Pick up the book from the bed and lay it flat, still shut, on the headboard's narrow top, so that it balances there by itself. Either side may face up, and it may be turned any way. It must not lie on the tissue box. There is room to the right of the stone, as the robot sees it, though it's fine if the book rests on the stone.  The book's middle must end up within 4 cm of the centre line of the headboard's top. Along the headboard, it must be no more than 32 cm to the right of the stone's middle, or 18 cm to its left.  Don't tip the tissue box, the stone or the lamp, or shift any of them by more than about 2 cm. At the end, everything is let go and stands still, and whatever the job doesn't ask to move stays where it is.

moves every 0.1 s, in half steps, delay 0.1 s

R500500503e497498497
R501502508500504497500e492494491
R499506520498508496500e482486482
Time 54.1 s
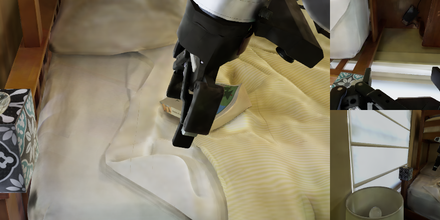C531 R502591393471595514507516402088e639527366

R498510533498512493500e466476469
R497512547496518489500e450466454
R493514557495522488500e431456446
R488516569493524486500e410448442
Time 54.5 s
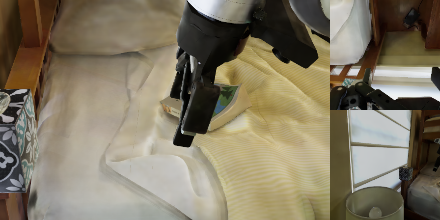C531 R503593397475596514502515401088e636525363

R488522579490526484500e392444442
R487528589486528483500e374440450
R488536597484530481500e358440463
R490544604480532483500e347440479
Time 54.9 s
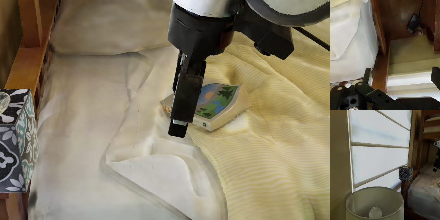C531 R503598408484598513488511401088e624519355

R491552608476534485500e338444501
R495560614472536487500e335450524
R497566621467538490500e334458550
R501572625464538493500e340466576
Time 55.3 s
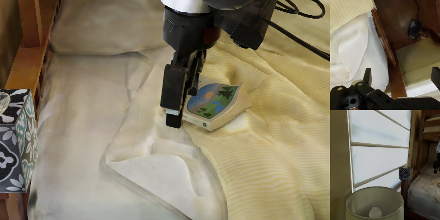C531 R505606424494600504469502405088e604512353

R504578627462540499500e353476604
R510582627458542506500e372486628
R514584628456544512500e396496646
R519582629456544518500e423508661
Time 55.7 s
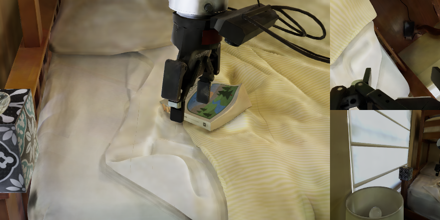C531 R509617440495599489451488414088e585508362

R522578632457546526500e451518671
R524574631459546533500e481528673
R532566632460548537500e508538670
R540558634465550541500e534546663
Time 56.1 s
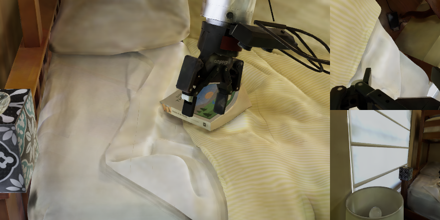C531 R516631461477593471432463436088e577510387

R546546637468552546500e565552655
R554534643472556555500e595560647
R564522652475556560500e618566635
R570512649482554561500e630570616
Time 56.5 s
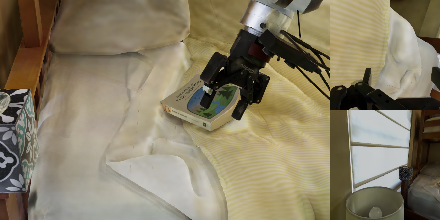C531 R524639476457584467427446458088e581514404

R568502639486550559500e630572591
R564490628492548556500e627570567
R566480620497544553500e621564546
R570472609501540548500e613560528
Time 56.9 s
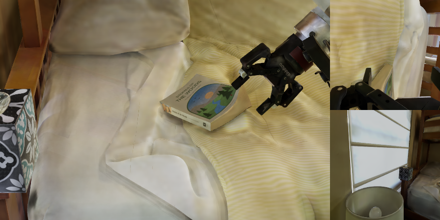C531 R540643498426564480437424486088e602525419

R571468598503536542500e602554516
R566466586504532538500e589548507
R556468569504526532500e574540503
R543470555505520525500e557532498
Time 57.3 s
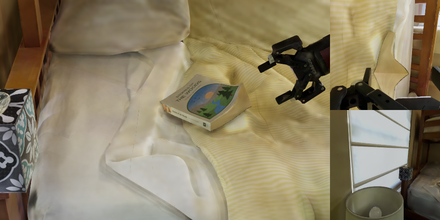C531 R553641511413550497450413497088e616532421

R524474539504514520500e538522498
R508476525504508514500e523514498
R498480514505502510500
R495482509505500507500
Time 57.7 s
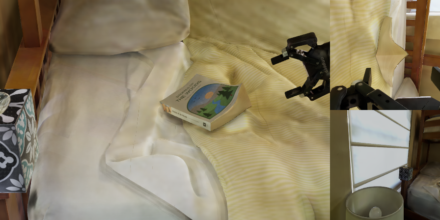C531 R558640516410543504457410500088e622535421

R496482507503500505500
R499484507
R499484507
R500486506
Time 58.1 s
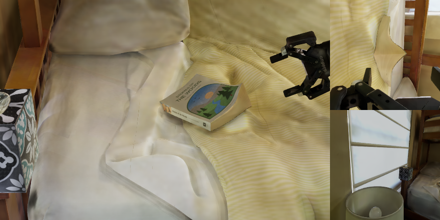C531 R557640517410543504457410499088e622536422

R500490503
R500496500
hold
hold
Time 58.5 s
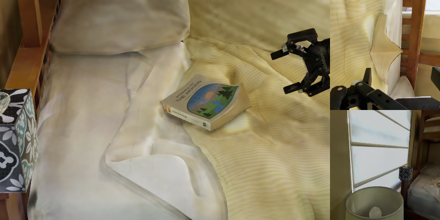C531 R557638517409541504459409499088e623536421

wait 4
R497504500
R493506499
R483516499499498502500
R471526497499496504500
R461538496498494506500
R453548497496492507500
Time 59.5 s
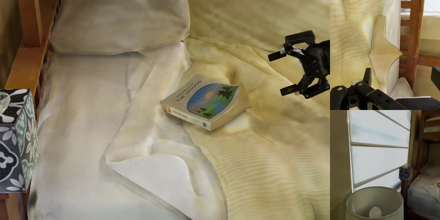C531 R555639517408539503461408499088e624537422

R453550499495492506500
R456550502496492505500
R471542504497494500500
R480538504498494499500
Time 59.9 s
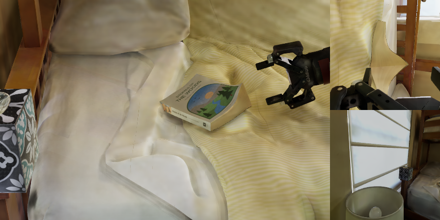C531 R549643515406534500466406500088e625542426

R493530505500496494500
R499524504501496493500
R503522503499496492500
R504520501499496492500
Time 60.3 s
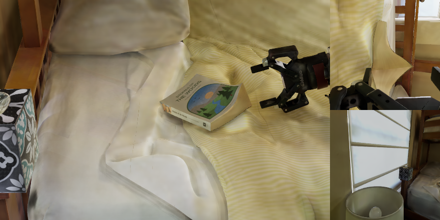C531 R546645516405531499469405500088e626546428

R503520500499496492500
R501520498499496492500
R501518498499496492500
R500512500498498493500
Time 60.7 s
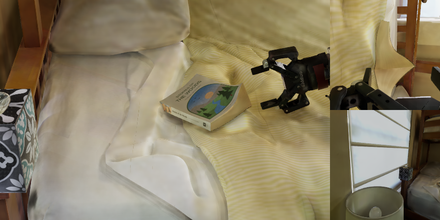C531 R546647516405532498468405499088e625546429

R502508501
hold
hold
hold
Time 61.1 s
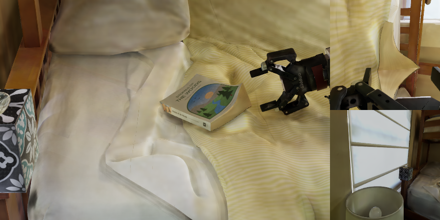C531 R546648516406534497466406499088e624546430

hold
hold
hold
hold
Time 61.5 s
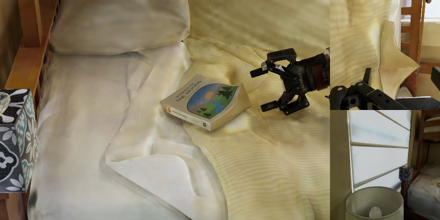C531 R546648516406534497465406500088e624546430

R494500500502500489500
R490504502501500477500
R482506503501500464500
R476504500501500456500
R477506496501498453500
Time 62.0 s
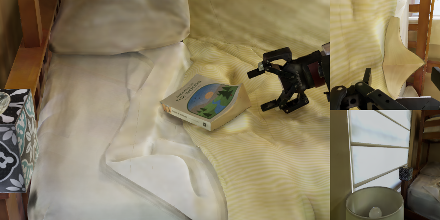C531 R545650518410543498457410500088e621544430

R484508491501498453500
R498510487500500460492
R507512485499500470492
R517514483500500482484
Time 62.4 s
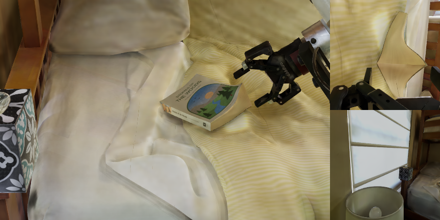C531 R541650520421561498439421499083e612537429

R521518484498500490490
R521520484498500496482
R517520486498500496490
R510516485498500499484
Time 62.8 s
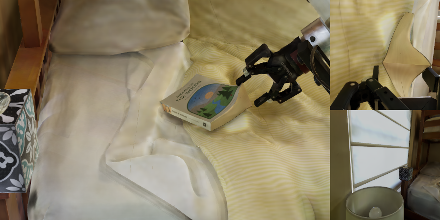C531 R543651520424565499435424499068e610536428

R505516485498498499492
R502514486498498499489
R499514486
R498512487
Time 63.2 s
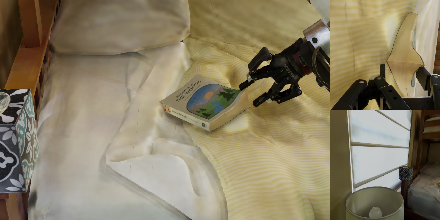C531 R545652520425566499434425499049e610536428

R498512487
R498512487
R498512487
R499510489
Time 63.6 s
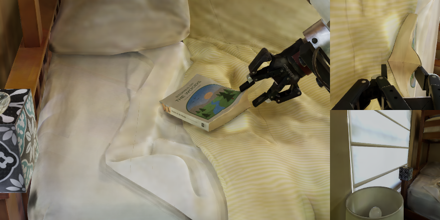C531 R545652519425566498434425499047e610536428

R498508493
R500504497
hold
hold
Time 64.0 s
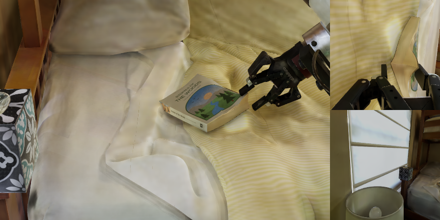C531 R544654518425566497434425500047e610536428

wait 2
R499500502502500507500
R499500502501500511500
R497498500500502518500
R496496502499502528500
R493492502500502537493
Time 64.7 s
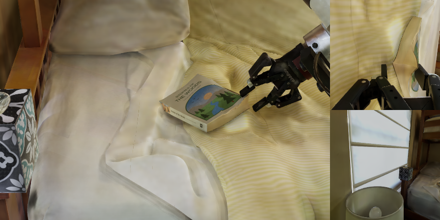C531 R545654518425566498434425499047e610536429

R489486504499500544493
R488482505498500548491
R482478506498500548500
R482480506499500538495
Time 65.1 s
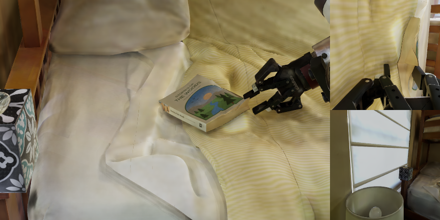C531 R546656517416554498446416500038e616541430

R479478506499500528500
R479478506500500521500
R480478504500500516500
R482478503500500513500
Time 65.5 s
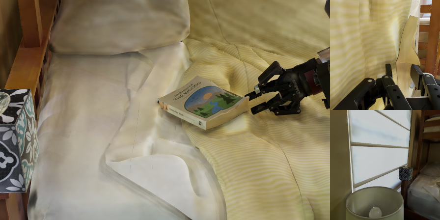C531 R546656517412547498453412500034e620546432

R482478503500500513500
R486480501500500513500
R490484499499500510500
R494488498499500507500
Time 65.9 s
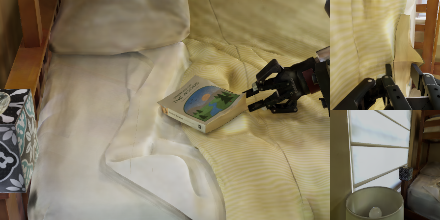C531 R544655518410543498457410500034e621547432

R498494499
R504500501
R509502505
R509502505
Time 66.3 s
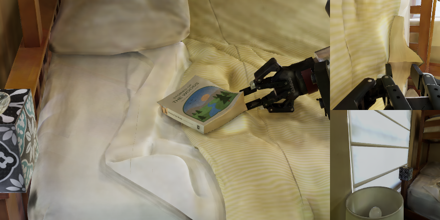C531 R543653517408540497460408500034e622547432

R507502504
R507502504
R504502501
hold
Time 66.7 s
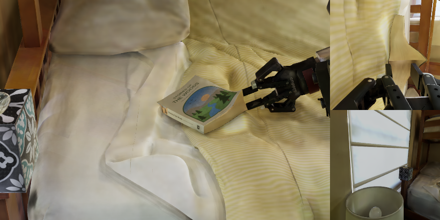C531 R543653518408540497460408500034e622547432

hold
hold
hold
R503494500504498498506
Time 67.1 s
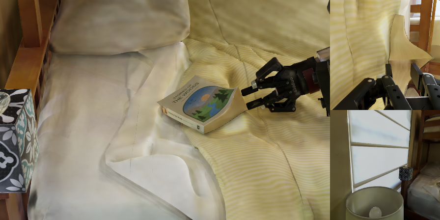C531 R543653518408540497460408500034e622547432

R504486498507498501506
R501478496508498499520
R498472493507498498516
R489474488506496492530
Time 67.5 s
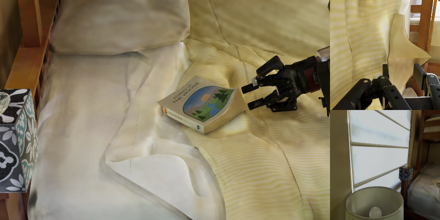C531 R544653518408540498460408498043e622547432

R482480482506496487520
R478492479506496474524
R480504477507496461517
R480514477504496449506
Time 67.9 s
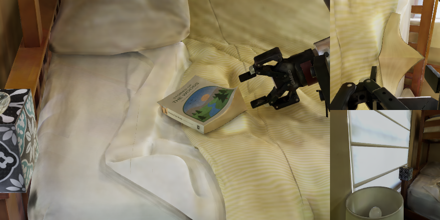C531 R542649519410543498457410494073e621544430

R481520476503496442500
R484520479501498440500
R491520479500498445500
R500514482498500459500
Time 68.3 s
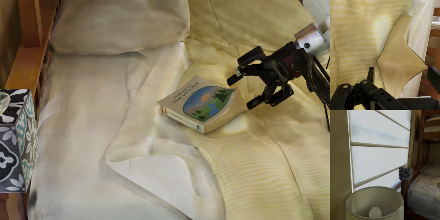C531 R537652518423564499437423489080e610536429

R509510484496500473500
R516508487497502485500
R519510490496502489500
R516512490497502492500
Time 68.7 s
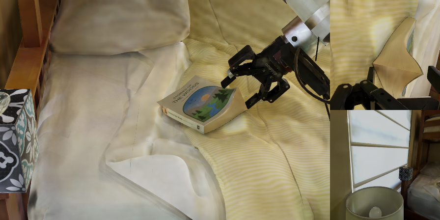C531 R536652517430572499429431488080e604532427

R509510489497502492500
R503506490498500493500
R501502493
R498500496
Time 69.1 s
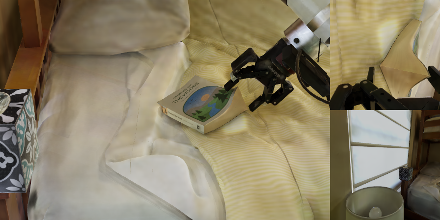C531 R538653516432574498427433490080e604532427

hold
hold
hold
hold
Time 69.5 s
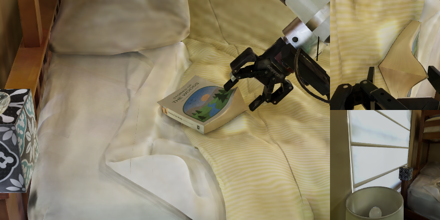C531 R538653516433575498426434490080e603531426

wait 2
R496504499499502502500
R493504499
R489506498
R486506498
R483506499
R483504499
R484502497
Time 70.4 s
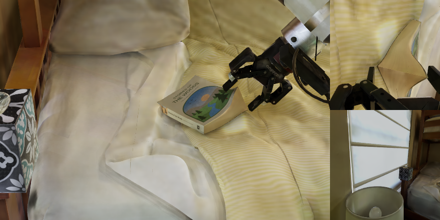C531 R537653516434575499426434490080e603531426

R484500497498502506500
R487494497497502513500
R489490498497502519500
R489484498498502527500
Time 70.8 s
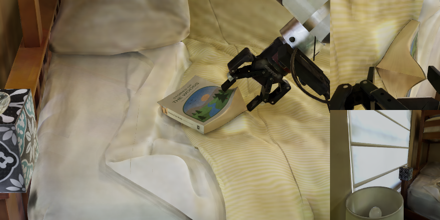C531 R537653516434575499426434490080e602531426

R489480498497500534500
R490476499499498538500
R489474504499498541500
R488478508500498534500
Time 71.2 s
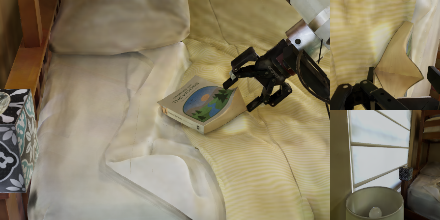C531 R537652514427569498432427493080e605532426

R485480511502498528500
R484482513503498521500
R484484513504498517500
R482484511504500517500
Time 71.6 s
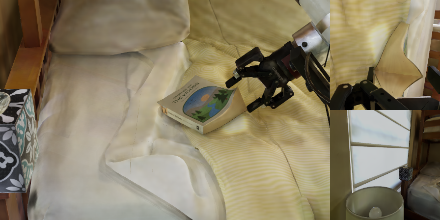C531 R537651514423564497437423494080e609534427

R484484513504500517500
R490486512504500514500
R497488513502500510500
R498488511
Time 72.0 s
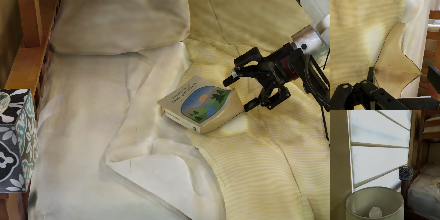C531 R535650514420560498441420493080e610535428

R498492509
R497496503
hold
R501502496
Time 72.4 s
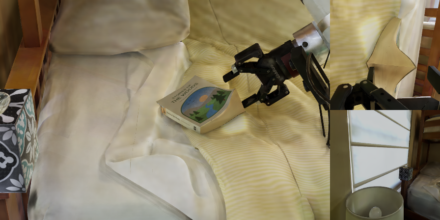C531 R535649516418557498443418492080e611536428

R502504494
R502504494
R502504494
R502504494
R502504494
R504504495
R503502497
R504502498
hold
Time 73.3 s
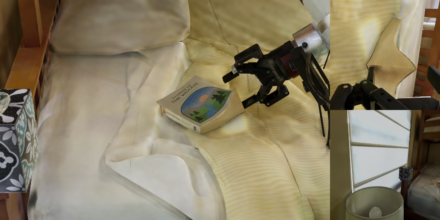C531 R535649516418557498443418492080e611536428

hold
hold
hold
hold
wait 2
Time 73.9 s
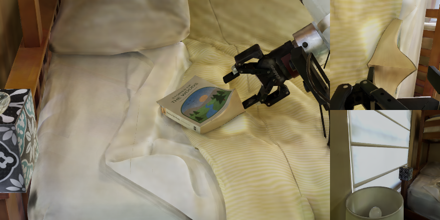C531 R535649515418558498442419492080e611536428

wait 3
R506502500501500496500
R511504499501500490500
R513508498502500476500
R513514498503500463500
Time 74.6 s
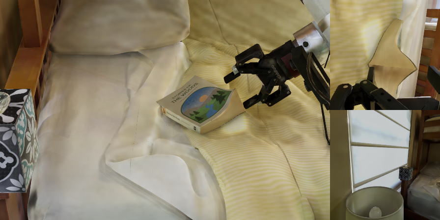C531 R536649515420559498441420493080e610535427

R510518495502500452500
R505520494499502446500
R505526494498504443500
R505532494500504445500
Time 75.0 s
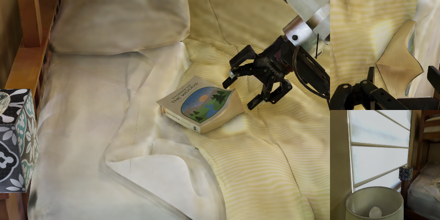C531 R537652515434575498425434494080e602530426

R507536495499506452500
R510540495498506459500
R510536498499506470500
R510534498500504479500
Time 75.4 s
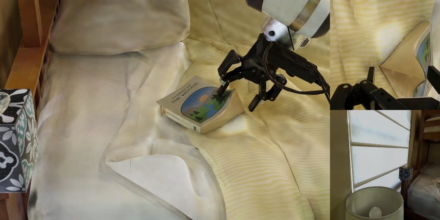C531 R536655515454589498411454496080e592527424

R510530498500500487500
R510530495501500490500
R510528495501498493500
R510526495
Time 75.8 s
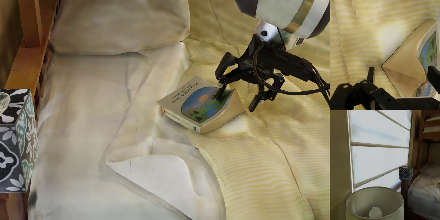C531 R537656515460591499409460498080e589527424

R508526494
R508526494
R508526494
R505524494
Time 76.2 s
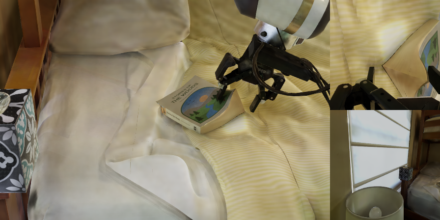C531 R537656515461592500408461497080e589527424

R502522494
R500518494
R498516496
R497514497
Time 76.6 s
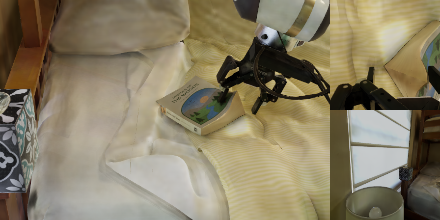C531 R538658515462593500407462497080e589527424

R497510497
R496508499
R496508499
R496508499
R496508499
R496508499
R496506499
R496506499
R496506499
R496506499
R496506499
R498504499497500513500
R498500499498500524500
R501498498497500534500
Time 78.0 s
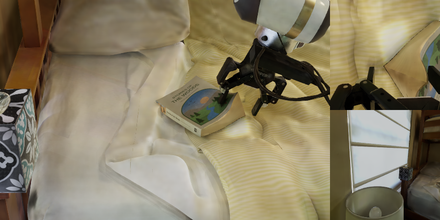C531 R538659515462592500408462497080e590528425

R504498498497498537500
R504496498497496537495
R503494497497496537495
R497492497499496536493
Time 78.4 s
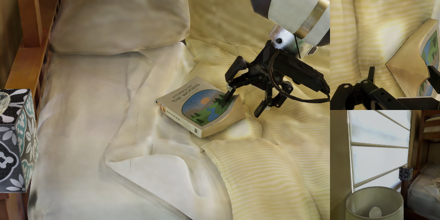C531 R540658515451587500413451499078e595529426

R494492498498494533500
R491494498499494528495
R487494500498494524500
R486494501499496520500
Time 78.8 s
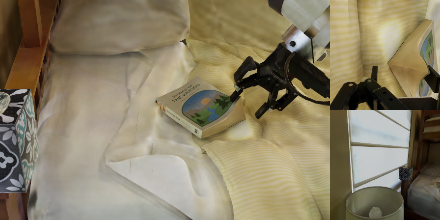C531 R542658515442582500418442499071e600530426

R483494501500496516500
R482494500501496514500
R482494500501494514500
R482494500501494514500
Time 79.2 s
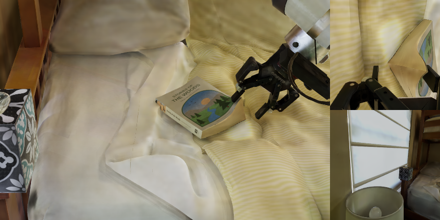C531 R543658515440580499420440500069e602531426

R482494500501496514500
R482494500500496513500
R482494500500496513500
R482494500500496513500
R482494500500496513500
R482494500500496513500
R482494500500496513500
R482494500500496513500
R483492501501496511500
R483488501501496511500
R482484500499496510500
R479480500501496508500
R477474499501496508500
R476470500499496507500
R476466500500496506500
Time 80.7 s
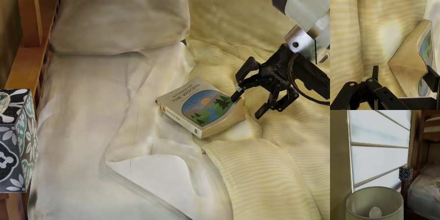C531 R542658515440580499420440499069e602531426

R476460500500496503500
R477454499500496497500
R477450496501496493500
R475442486501496480512
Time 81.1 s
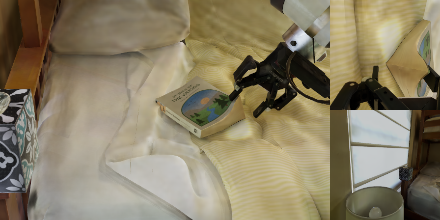C531 R541657515440580499420440499069e601530426

R473436477500498469512
R475438465502498457515
R474440457505498451505
R475450455507496448507
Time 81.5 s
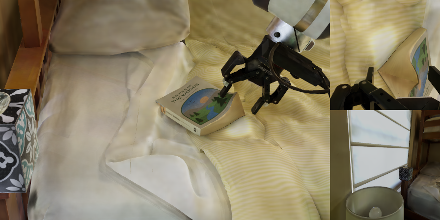C531 R537654512450586496414450498081e595527423

R477460456510492448500
R479472463510486451500
R478482471511482454500
R477488478509482458500
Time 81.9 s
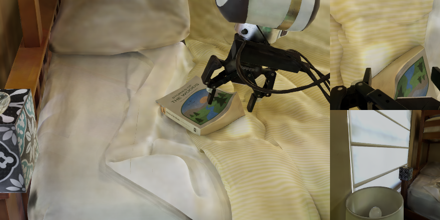C531 R532653504478598497403478490088e583521417

R474492481508482462500
R472494487506486471500
R470498492503492481500
R476498500499496489500
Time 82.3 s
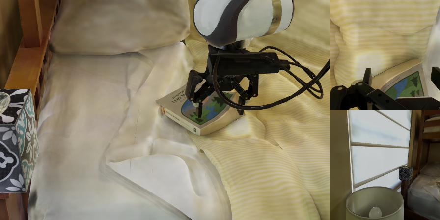C531 R528655500495600500402496481088e578521416

R482496506498500493500
R491490513
R493484518
R494480519
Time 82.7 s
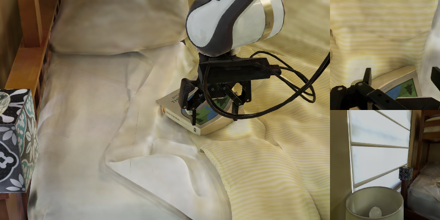C531 R525658498500600500402500479088e576522417

R494478516
R494478516
R494476513
R495480512
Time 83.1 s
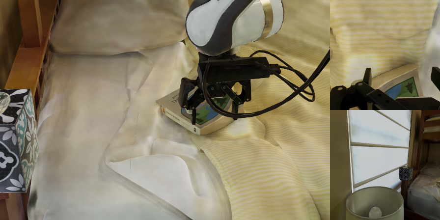C531 R525658498500600500402500479088e576522417

R496486507
R499494502
R498498499
R498500496
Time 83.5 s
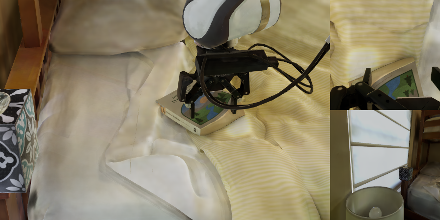C531 R524655500501600500402501479088e575522417

R498500496
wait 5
R505508494498508509500
R511518491497518516500
R512528492498516514500
R511536499501510511500
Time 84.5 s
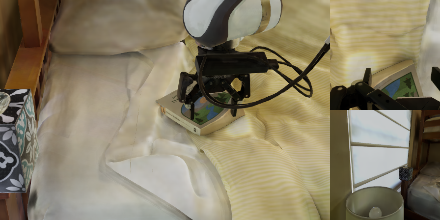C531 R524656499498600498401498484088e576523418

R504540501503504508500
R497540503505502507500
R499536504503502505500
R502532507
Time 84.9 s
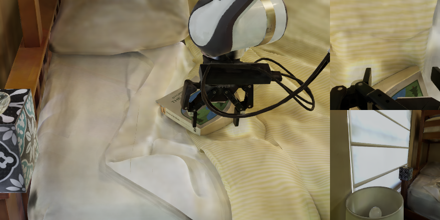C531 R525661498496600497401495487088e576524420

R502526510
R504522511506500502500
R505514512506500502500
R508508515507502501500
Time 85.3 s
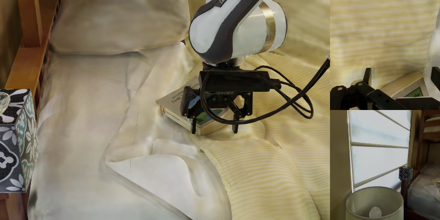C531 R525664497495600496401494488088e576525421

R511504515507504504491
R513502516506504505491
R514500515506506508486
R511500512505506510494
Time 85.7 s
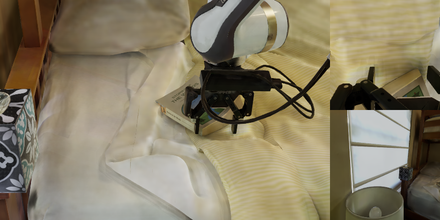C531 R526664498494600497401494489078e577525421

R511500509505506510490
R508502506505504510495
R509502505503500508495
R507504504505500507500
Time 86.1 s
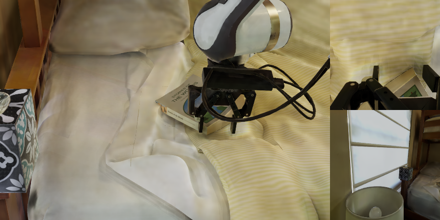C531 R527663499492600497401492493068e578525421

R506504502505498507500
R506504502503498505500
R506504502503498505500
R506504502505498504500
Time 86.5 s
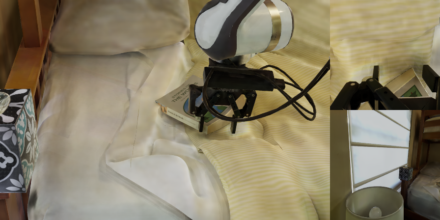C531 R527663500491600498401491493067e578525421

R507504501
R506504500
R506504500
R506504500
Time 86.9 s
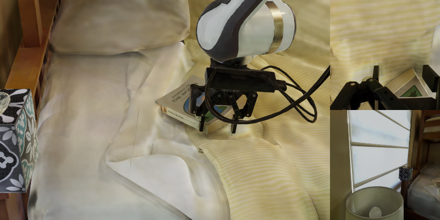C531 R527663500490599499401490493067e579525421

R504504498
R504504498
R504504498
R507504498499500502500
R508502499499502504500
R510500501499504507493
R513498500499508507493
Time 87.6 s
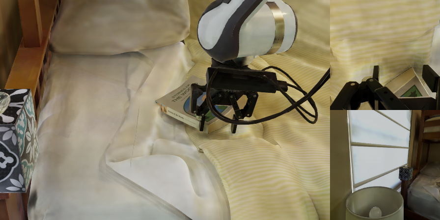C531 R527663500488599499401488493067e579525421

R514498502499510510488
R511496499498512511494
R511496499498516514488
R510496498500518516493
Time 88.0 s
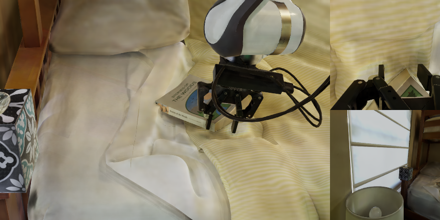C531 R529662501482598500402482499053e582524420

R511496496501518517488
R510496495500518518494
R508498494500516516491
R509500492499512510500
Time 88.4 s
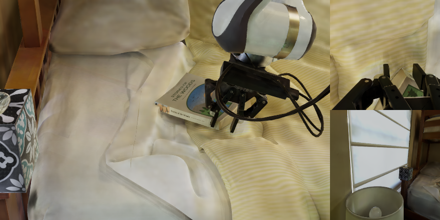C531 R530661502474596503404474507041e584524420

R505500491499508504500
R501502490
R501502490
R501502490
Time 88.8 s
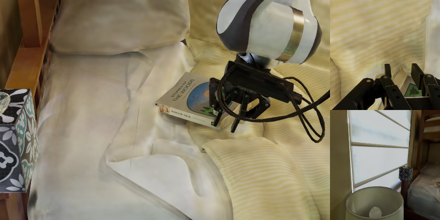C531 R531661502470595505406469512037e586523420

R501502490
R501500490
R501502490
R501502490
R499502492
R499502492
R498502493
R497502495
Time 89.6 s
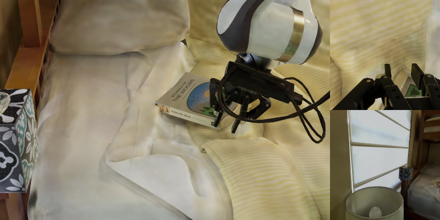C531 R531661501470595505406469512037e586523419

R498502496
R497500497
hold
hold
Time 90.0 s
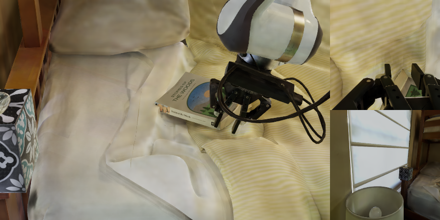C531 R531661501470595505406470512037e586523419

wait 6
R497496497
R494492498
R493478496499498502510
R491462498499498504510
R502442501501496511518
R515422510503494515510
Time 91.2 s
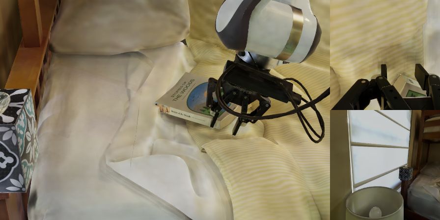C531 R530661499469595502406469513047e586522419

R540416527506488524517
R560418538509486529509
R579432549510484538515
R590444558511482546507
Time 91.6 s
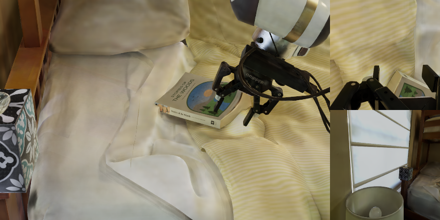C531 R533653498459591499409460512067e590519414

R590452567510480550512
R586456578511480554506
R570466594512480557511
R558474605512482557506
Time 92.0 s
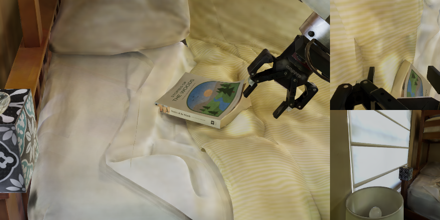C531 R549647500439579493421439504080e602522414

R542486620512484557507
R534498632512484557500
R527508631510484550500
R524516629509486545500
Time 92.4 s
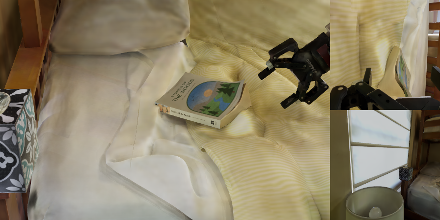C531 R554645510421560487440420498087e617534422

R520518609509490529500
R516520590510494519500
R511512573511496509500
R513506559510498501500
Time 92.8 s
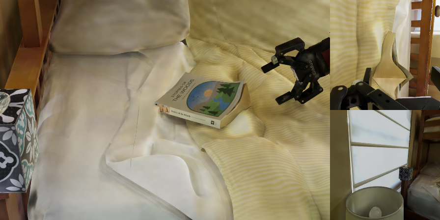C531 R554646519412544483456410496087e625549431

R519504545511498496500
R524504536510498495500
R527506533508500494500
R527508531508500494500
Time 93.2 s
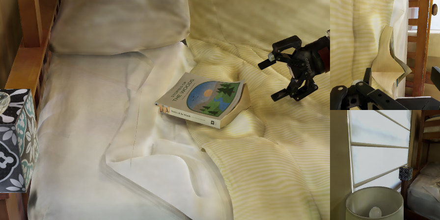C531 R553646522411543483458410495087e625552433

R522506529507500495500
R515502523507500498500
R500500500500500500500
R500500500
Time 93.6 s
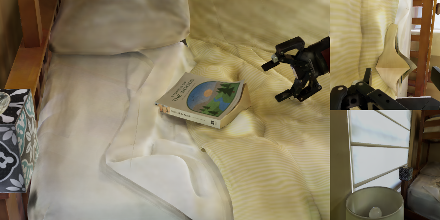C531 R555648524412544484456410494087e625553434

R498502496
R500502497
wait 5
R493502499500502497500
R486502501498504496500
R473504504499506492500
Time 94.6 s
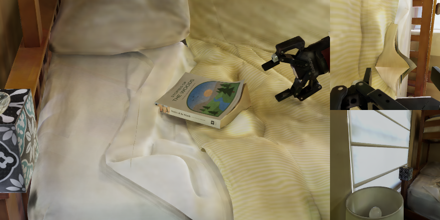C531 R555647523412544483456410493087e625553434

R461506506499508489500
R455512509500508487500
R452514507500508487500
R459516505501506490500
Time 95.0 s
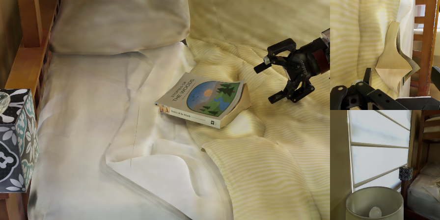C531 R550650524413547484454412494087e623553435

R467518501501506493500
R479516500501506493500
R487514502500508494500
R493510502501508496500
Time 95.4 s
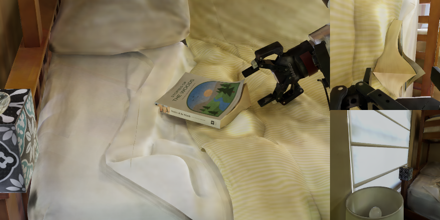C531 R545652524414549484452413493087e620553436

R497506503500508497500
R497504503500506497500
R499502504500506497500
R499502504500506497500
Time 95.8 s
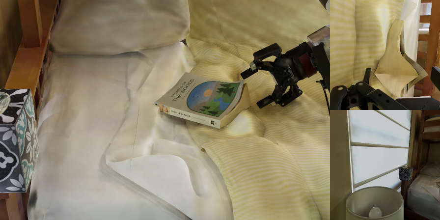C531 R545653524414549484451413494087e620553437

R499502504500506497500
R497500503500506497500
hold
R497496500
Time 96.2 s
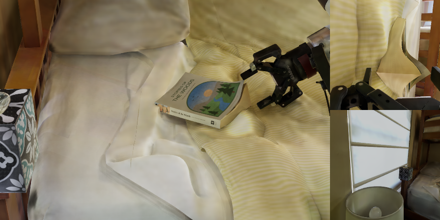C531 R545654525415550486450413494087e620553436

R498494499
R500494497
R500494497
hold
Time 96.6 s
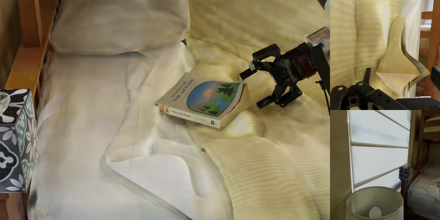C531 R544653525415550486450414495087e620553436

hold
hold
hold
hold
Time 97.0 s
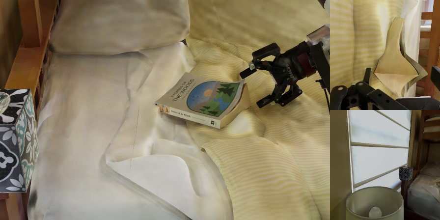C531 R544653524415551486449414495087e620552436

R496506505
R491508508
R485510508
R481512510
R477514509
R475514508
R477514509
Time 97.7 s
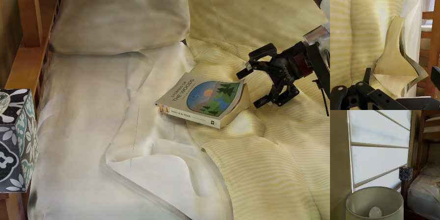C531 R542653525415551486449414495087e619552436

R478514507
R481514507
R481514507
R486512507
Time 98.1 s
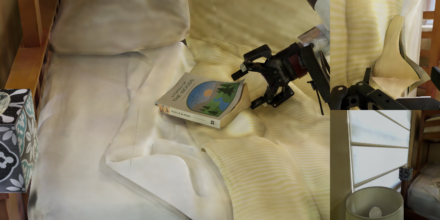C531 R540654525415552486449414495087e618552437

R489510507
R492508506
R494508508
R494508508
R494506508
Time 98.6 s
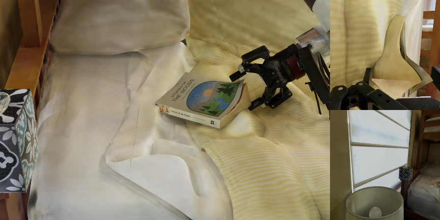C531 R539655525415552486449414495087e617553437

R496504507
R496504507
R495504506
R496504505
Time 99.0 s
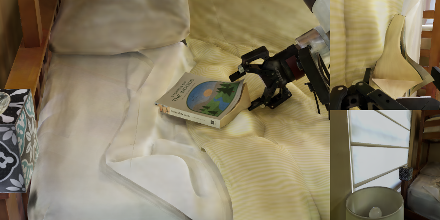C531 R538655525415551487449414495087e618553438

R497504503
R499504502
R500504497
R500504497
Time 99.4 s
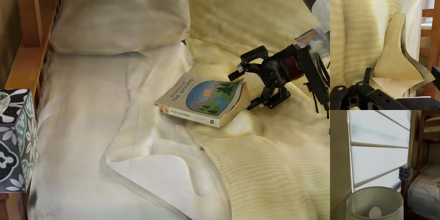C531 R538655526415550487450414495087e618554438

R500504497
R500504497
R500504497
R500504497
R500504497
R500504497
R503502497499500504500
R503500497498500509500
R507500498498500511487
R510502498498500514487
R514502496500500513476
R515496495500498513486
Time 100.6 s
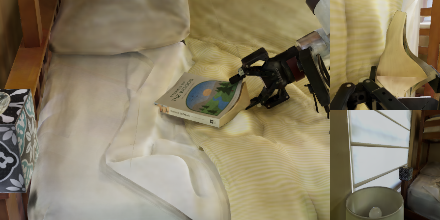C531 R539656526413548487452412497074e619556439

R518494494501498511474
R518486492502496513484
R518484492502496513473
R516480490502496513482
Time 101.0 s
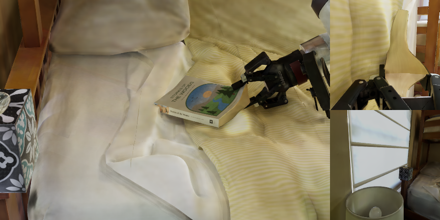C531 R540657527411544487455410499048e620559439

R515478492501496511481
R509476492502496510491
R509476492503496508481
R508476491502496507487
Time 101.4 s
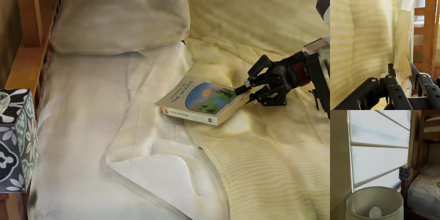C531 R541657527410542487458409499027e622560439

R508478491503496505474
R508476491503496505474
R508478491503496505474
R508478491503498505490
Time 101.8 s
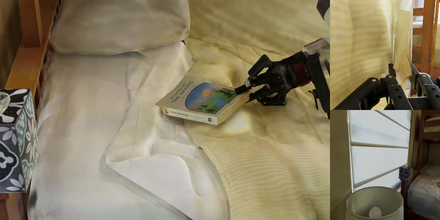C531 R541656527410541486459409499026e622561439

R509480492
R508486494
R508492494
R508494494
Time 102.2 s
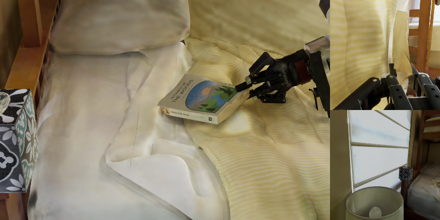C531 R541654527409539486461408497024e622561439

R505496494
R502496494
R501496496
R500496497
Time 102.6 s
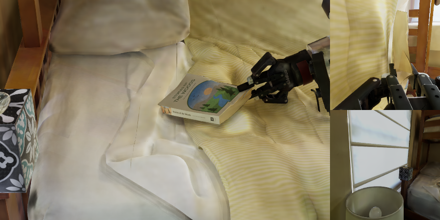C531 R542654526409538487462408497023e623560438

R500496497
hold
hold
hold
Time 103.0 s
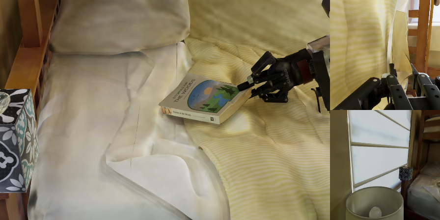C531 R542653526409538486462408497023e623560438

hold
R500504500
R500504500
R500504500
R500498500
R500492500499500502490
R500480500499500504490
R500468500501498508490
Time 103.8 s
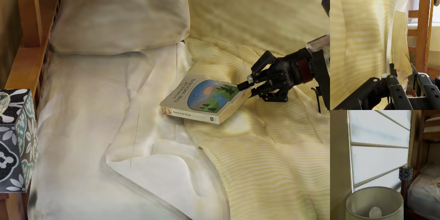C531 R542653526409539486462408497023e623559438

R502454501500498513490
R499442502500498516490
R496432505502498520490
R492426506502498523490
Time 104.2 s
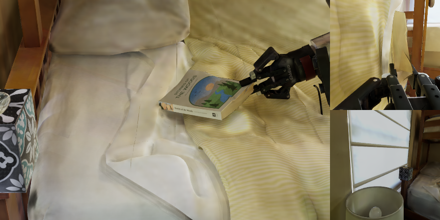C531 R543649525408536486464407498023e624558437

R492430506502498523490
R492436506503500521490
R492446509503500518490
R491454508501500517490
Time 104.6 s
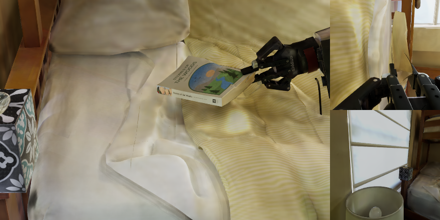C531 R543642525405529486471404498023e626558436

R492466506501498514490
R492472506501498511490
R494476508502498510490
R492478509502500510490
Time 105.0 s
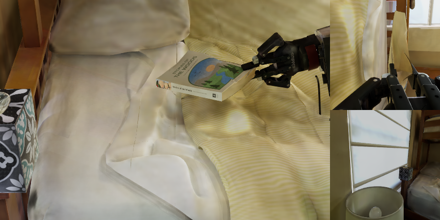C531 R543640525405526485474404498023e626557435

R492478509502500510490
R494478510503500508490
R495482509502500507490
R498488509500500506490
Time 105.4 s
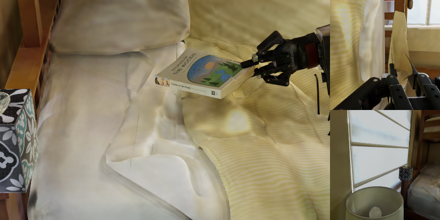C531 R542638525404525485475403497023e626557435

R498496509
R499500507
R498502506
hold
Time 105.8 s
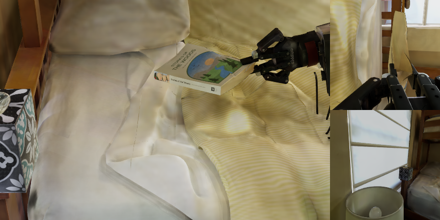C531 R542637526404523485477403497023e627558435

hold
hold
hold
hold
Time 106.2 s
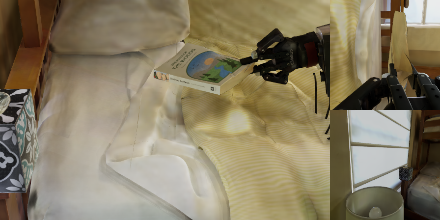C531 R542637526404522486478402497023e627559436

hold
R495498496
R491498495
R475494492500504500490
R462490489
R440486481500512500490
R424486478501516498490
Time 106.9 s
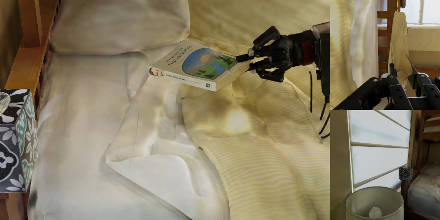C531 R538635526403520486481402497023e627559435

R410484467501522498490
R402482458503524497490
R397482451501526496490
R398482447502526494490
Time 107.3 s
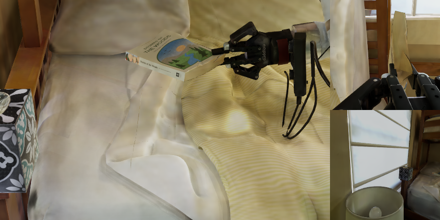C531 R523630525401514496486401499023e625555435

R396490443502528494490
R396496443502530494490
R393506443502532494490
R391512443501532496490
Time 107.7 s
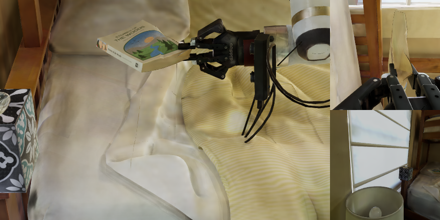C531 R504625520401510510490401501023e624552434

R386516445501534498490
R380520450502534501490
R374524453503532503490
R370526455502532504490
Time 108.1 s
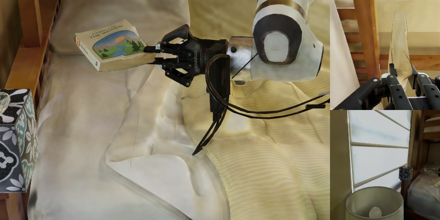C531 R486624513405509529492400503023e621555437

R371528460502530504490
R370528465503530503490
R376528470506524500490
R383530468505520497490
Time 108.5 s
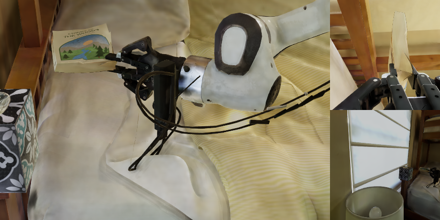C531 R467625507411503546499400505023e613562444

R391530467505512494490
R400530467505506494490
R413530470504502493490
R421528472504500493490
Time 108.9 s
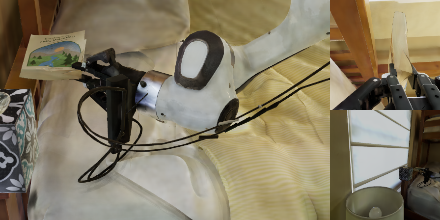C531 R451628504416502554501400504023e599564448

R439526476504500493490
R453522478504498495490
R472518481502498494490
R483516483502496494490
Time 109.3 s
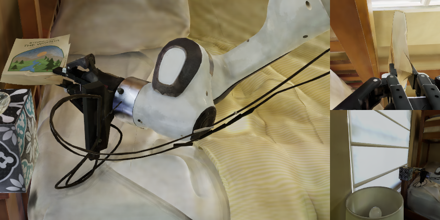C531 R442630502417501555501400504023e591565449

R490514484502496494490
R492514482502496494490
R490512481502496494490
R490512478502494494490
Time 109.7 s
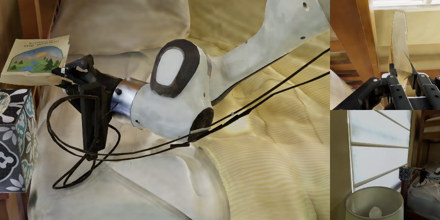C531 R442630503417502556501400504023e590566450

R490510478502494494490
R492508482501496496490
R495504488
R500502494
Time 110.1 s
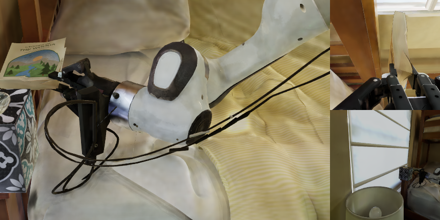C531 R441632501417502555499400503023e589566450

hold
R506498500
R506498500
R503498500
R504498498
R504498498
hold
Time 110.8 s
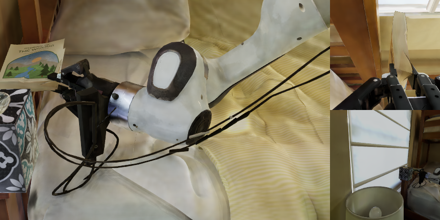C531 R440632500416503555498400503023e589566450

hold
hold
hold
hold
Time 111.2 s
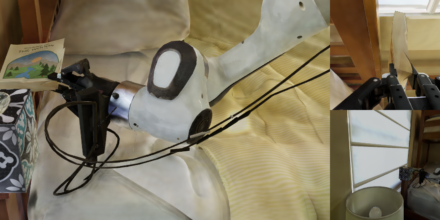C531 R440632500416503554498400503023e589565449

hold
hold
hold
hold
hold
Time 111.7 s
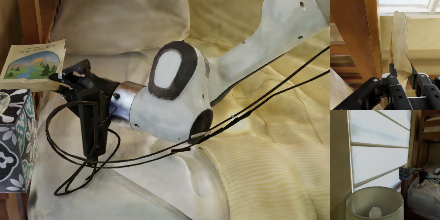C531 R441632500416504554498400503023e589565449

hold
R494500500
R492502501
R484506500503498500490
R474512499
R467518498504496498490
R460524500504496498490
R462526504
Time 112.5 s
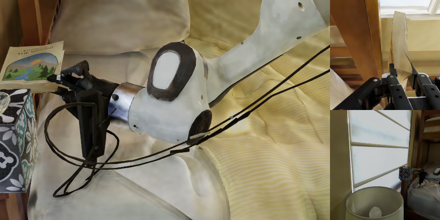C531 R440633499416504554497400503023e588565449

R466528505
R474528506e482542511
R481528507e490546512
R484526507
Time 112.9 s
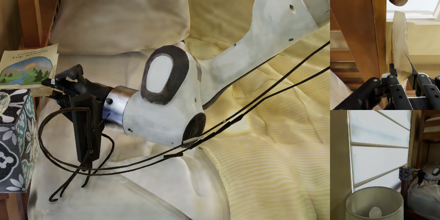C531 R437635499415504553496400502023e585566450

R484524507
R485520505
R485518505
R485516505
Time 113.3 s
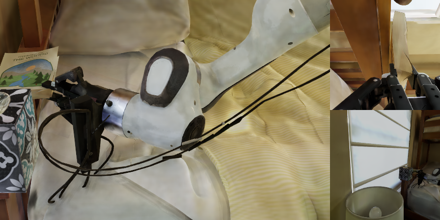C531 R437636499416504553497400503023e585568450

R483514504
R486514504
R489512501
R492508501
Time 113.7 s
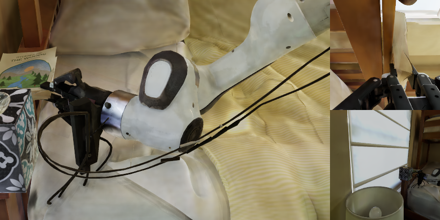C531 R436637500415503553497400502023e584570451

R497504500
hold
hold
hold
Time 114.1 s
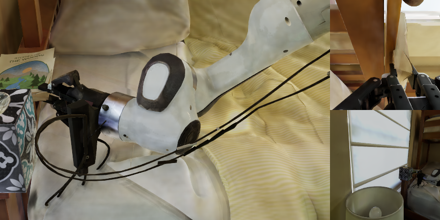C531 R435638500415503553497400501023e584572451

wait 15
R501498498501500498515
R501494498501500498515
R501488498500500500530
R503480500500500500523
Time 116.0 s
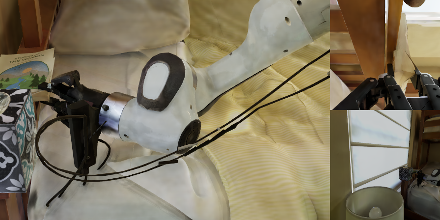C531 R435638500415503552496400501034e584572451

R502474501500500500529
R503472503500502500519
R505470504500502500531
R505470504500502500524e508484497
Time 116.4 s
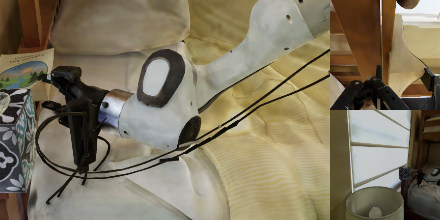C531 R434637500415503552496400501060e584571451

R507474501500502500518e511486496
R510478501499502502509
R525484492
R536486486
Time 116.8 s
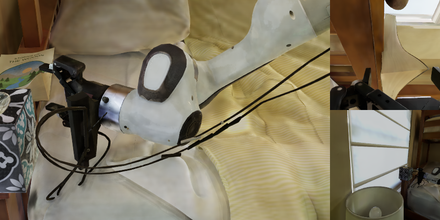C531 R435634499414503551496400500089e586570451

R553482475
R567476468
R577468463
R579460463
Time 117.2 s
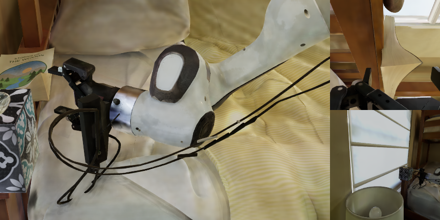C531 R441633495414505550496400502088e593569450

R571454466503506503500
R563452470503506503500
R545458481503506503500
R530464489503506503500
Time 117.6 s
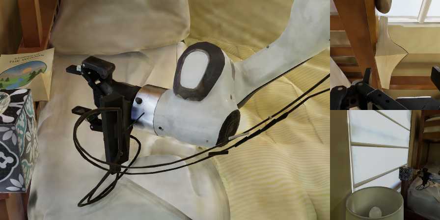C531 R451630489414505550495400502088e602564447

R517470499503506503500
R509474505502508504500
R505478510502508504500
R502478513503508505500
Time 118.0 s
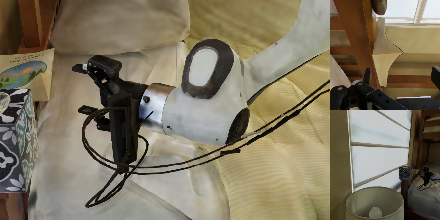C531 R453628487414506550495400502088e605561446

R504480514503508505500
R504480514503508505500
R504484511503506503500
R502490507
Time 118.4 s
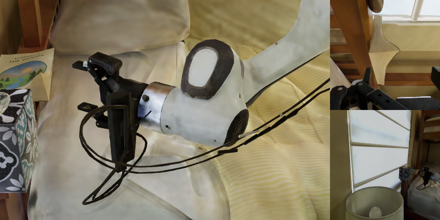C531 R454626488415504552496400501088e605561446

R500494503
hold
hold
hold
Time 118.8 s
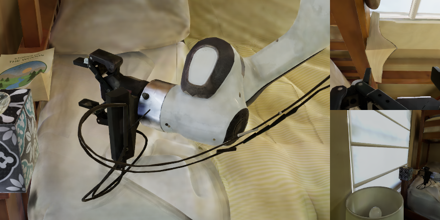C531 R454625488415503553496400500088e604559445

hold
hold
hold
hold
hold
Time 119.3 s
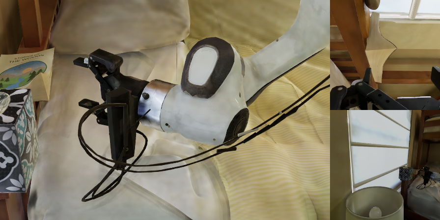C531 R454625488415503553496400500088e604558445

hold
hold
hold
hold
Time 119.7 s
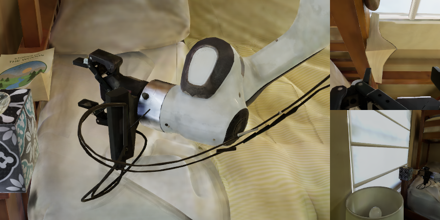C531 R454625488415503553497400501088e604558445

R500502503
R500502503
hold
hold
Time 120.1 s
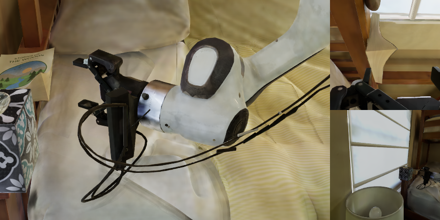C531 R454625488415503553496400501088e604558445

hold
hold
hold
hold
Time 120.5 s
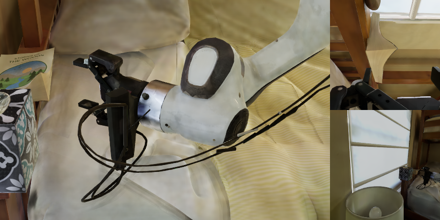C531 R454625488415503553496400501088e604558445

done
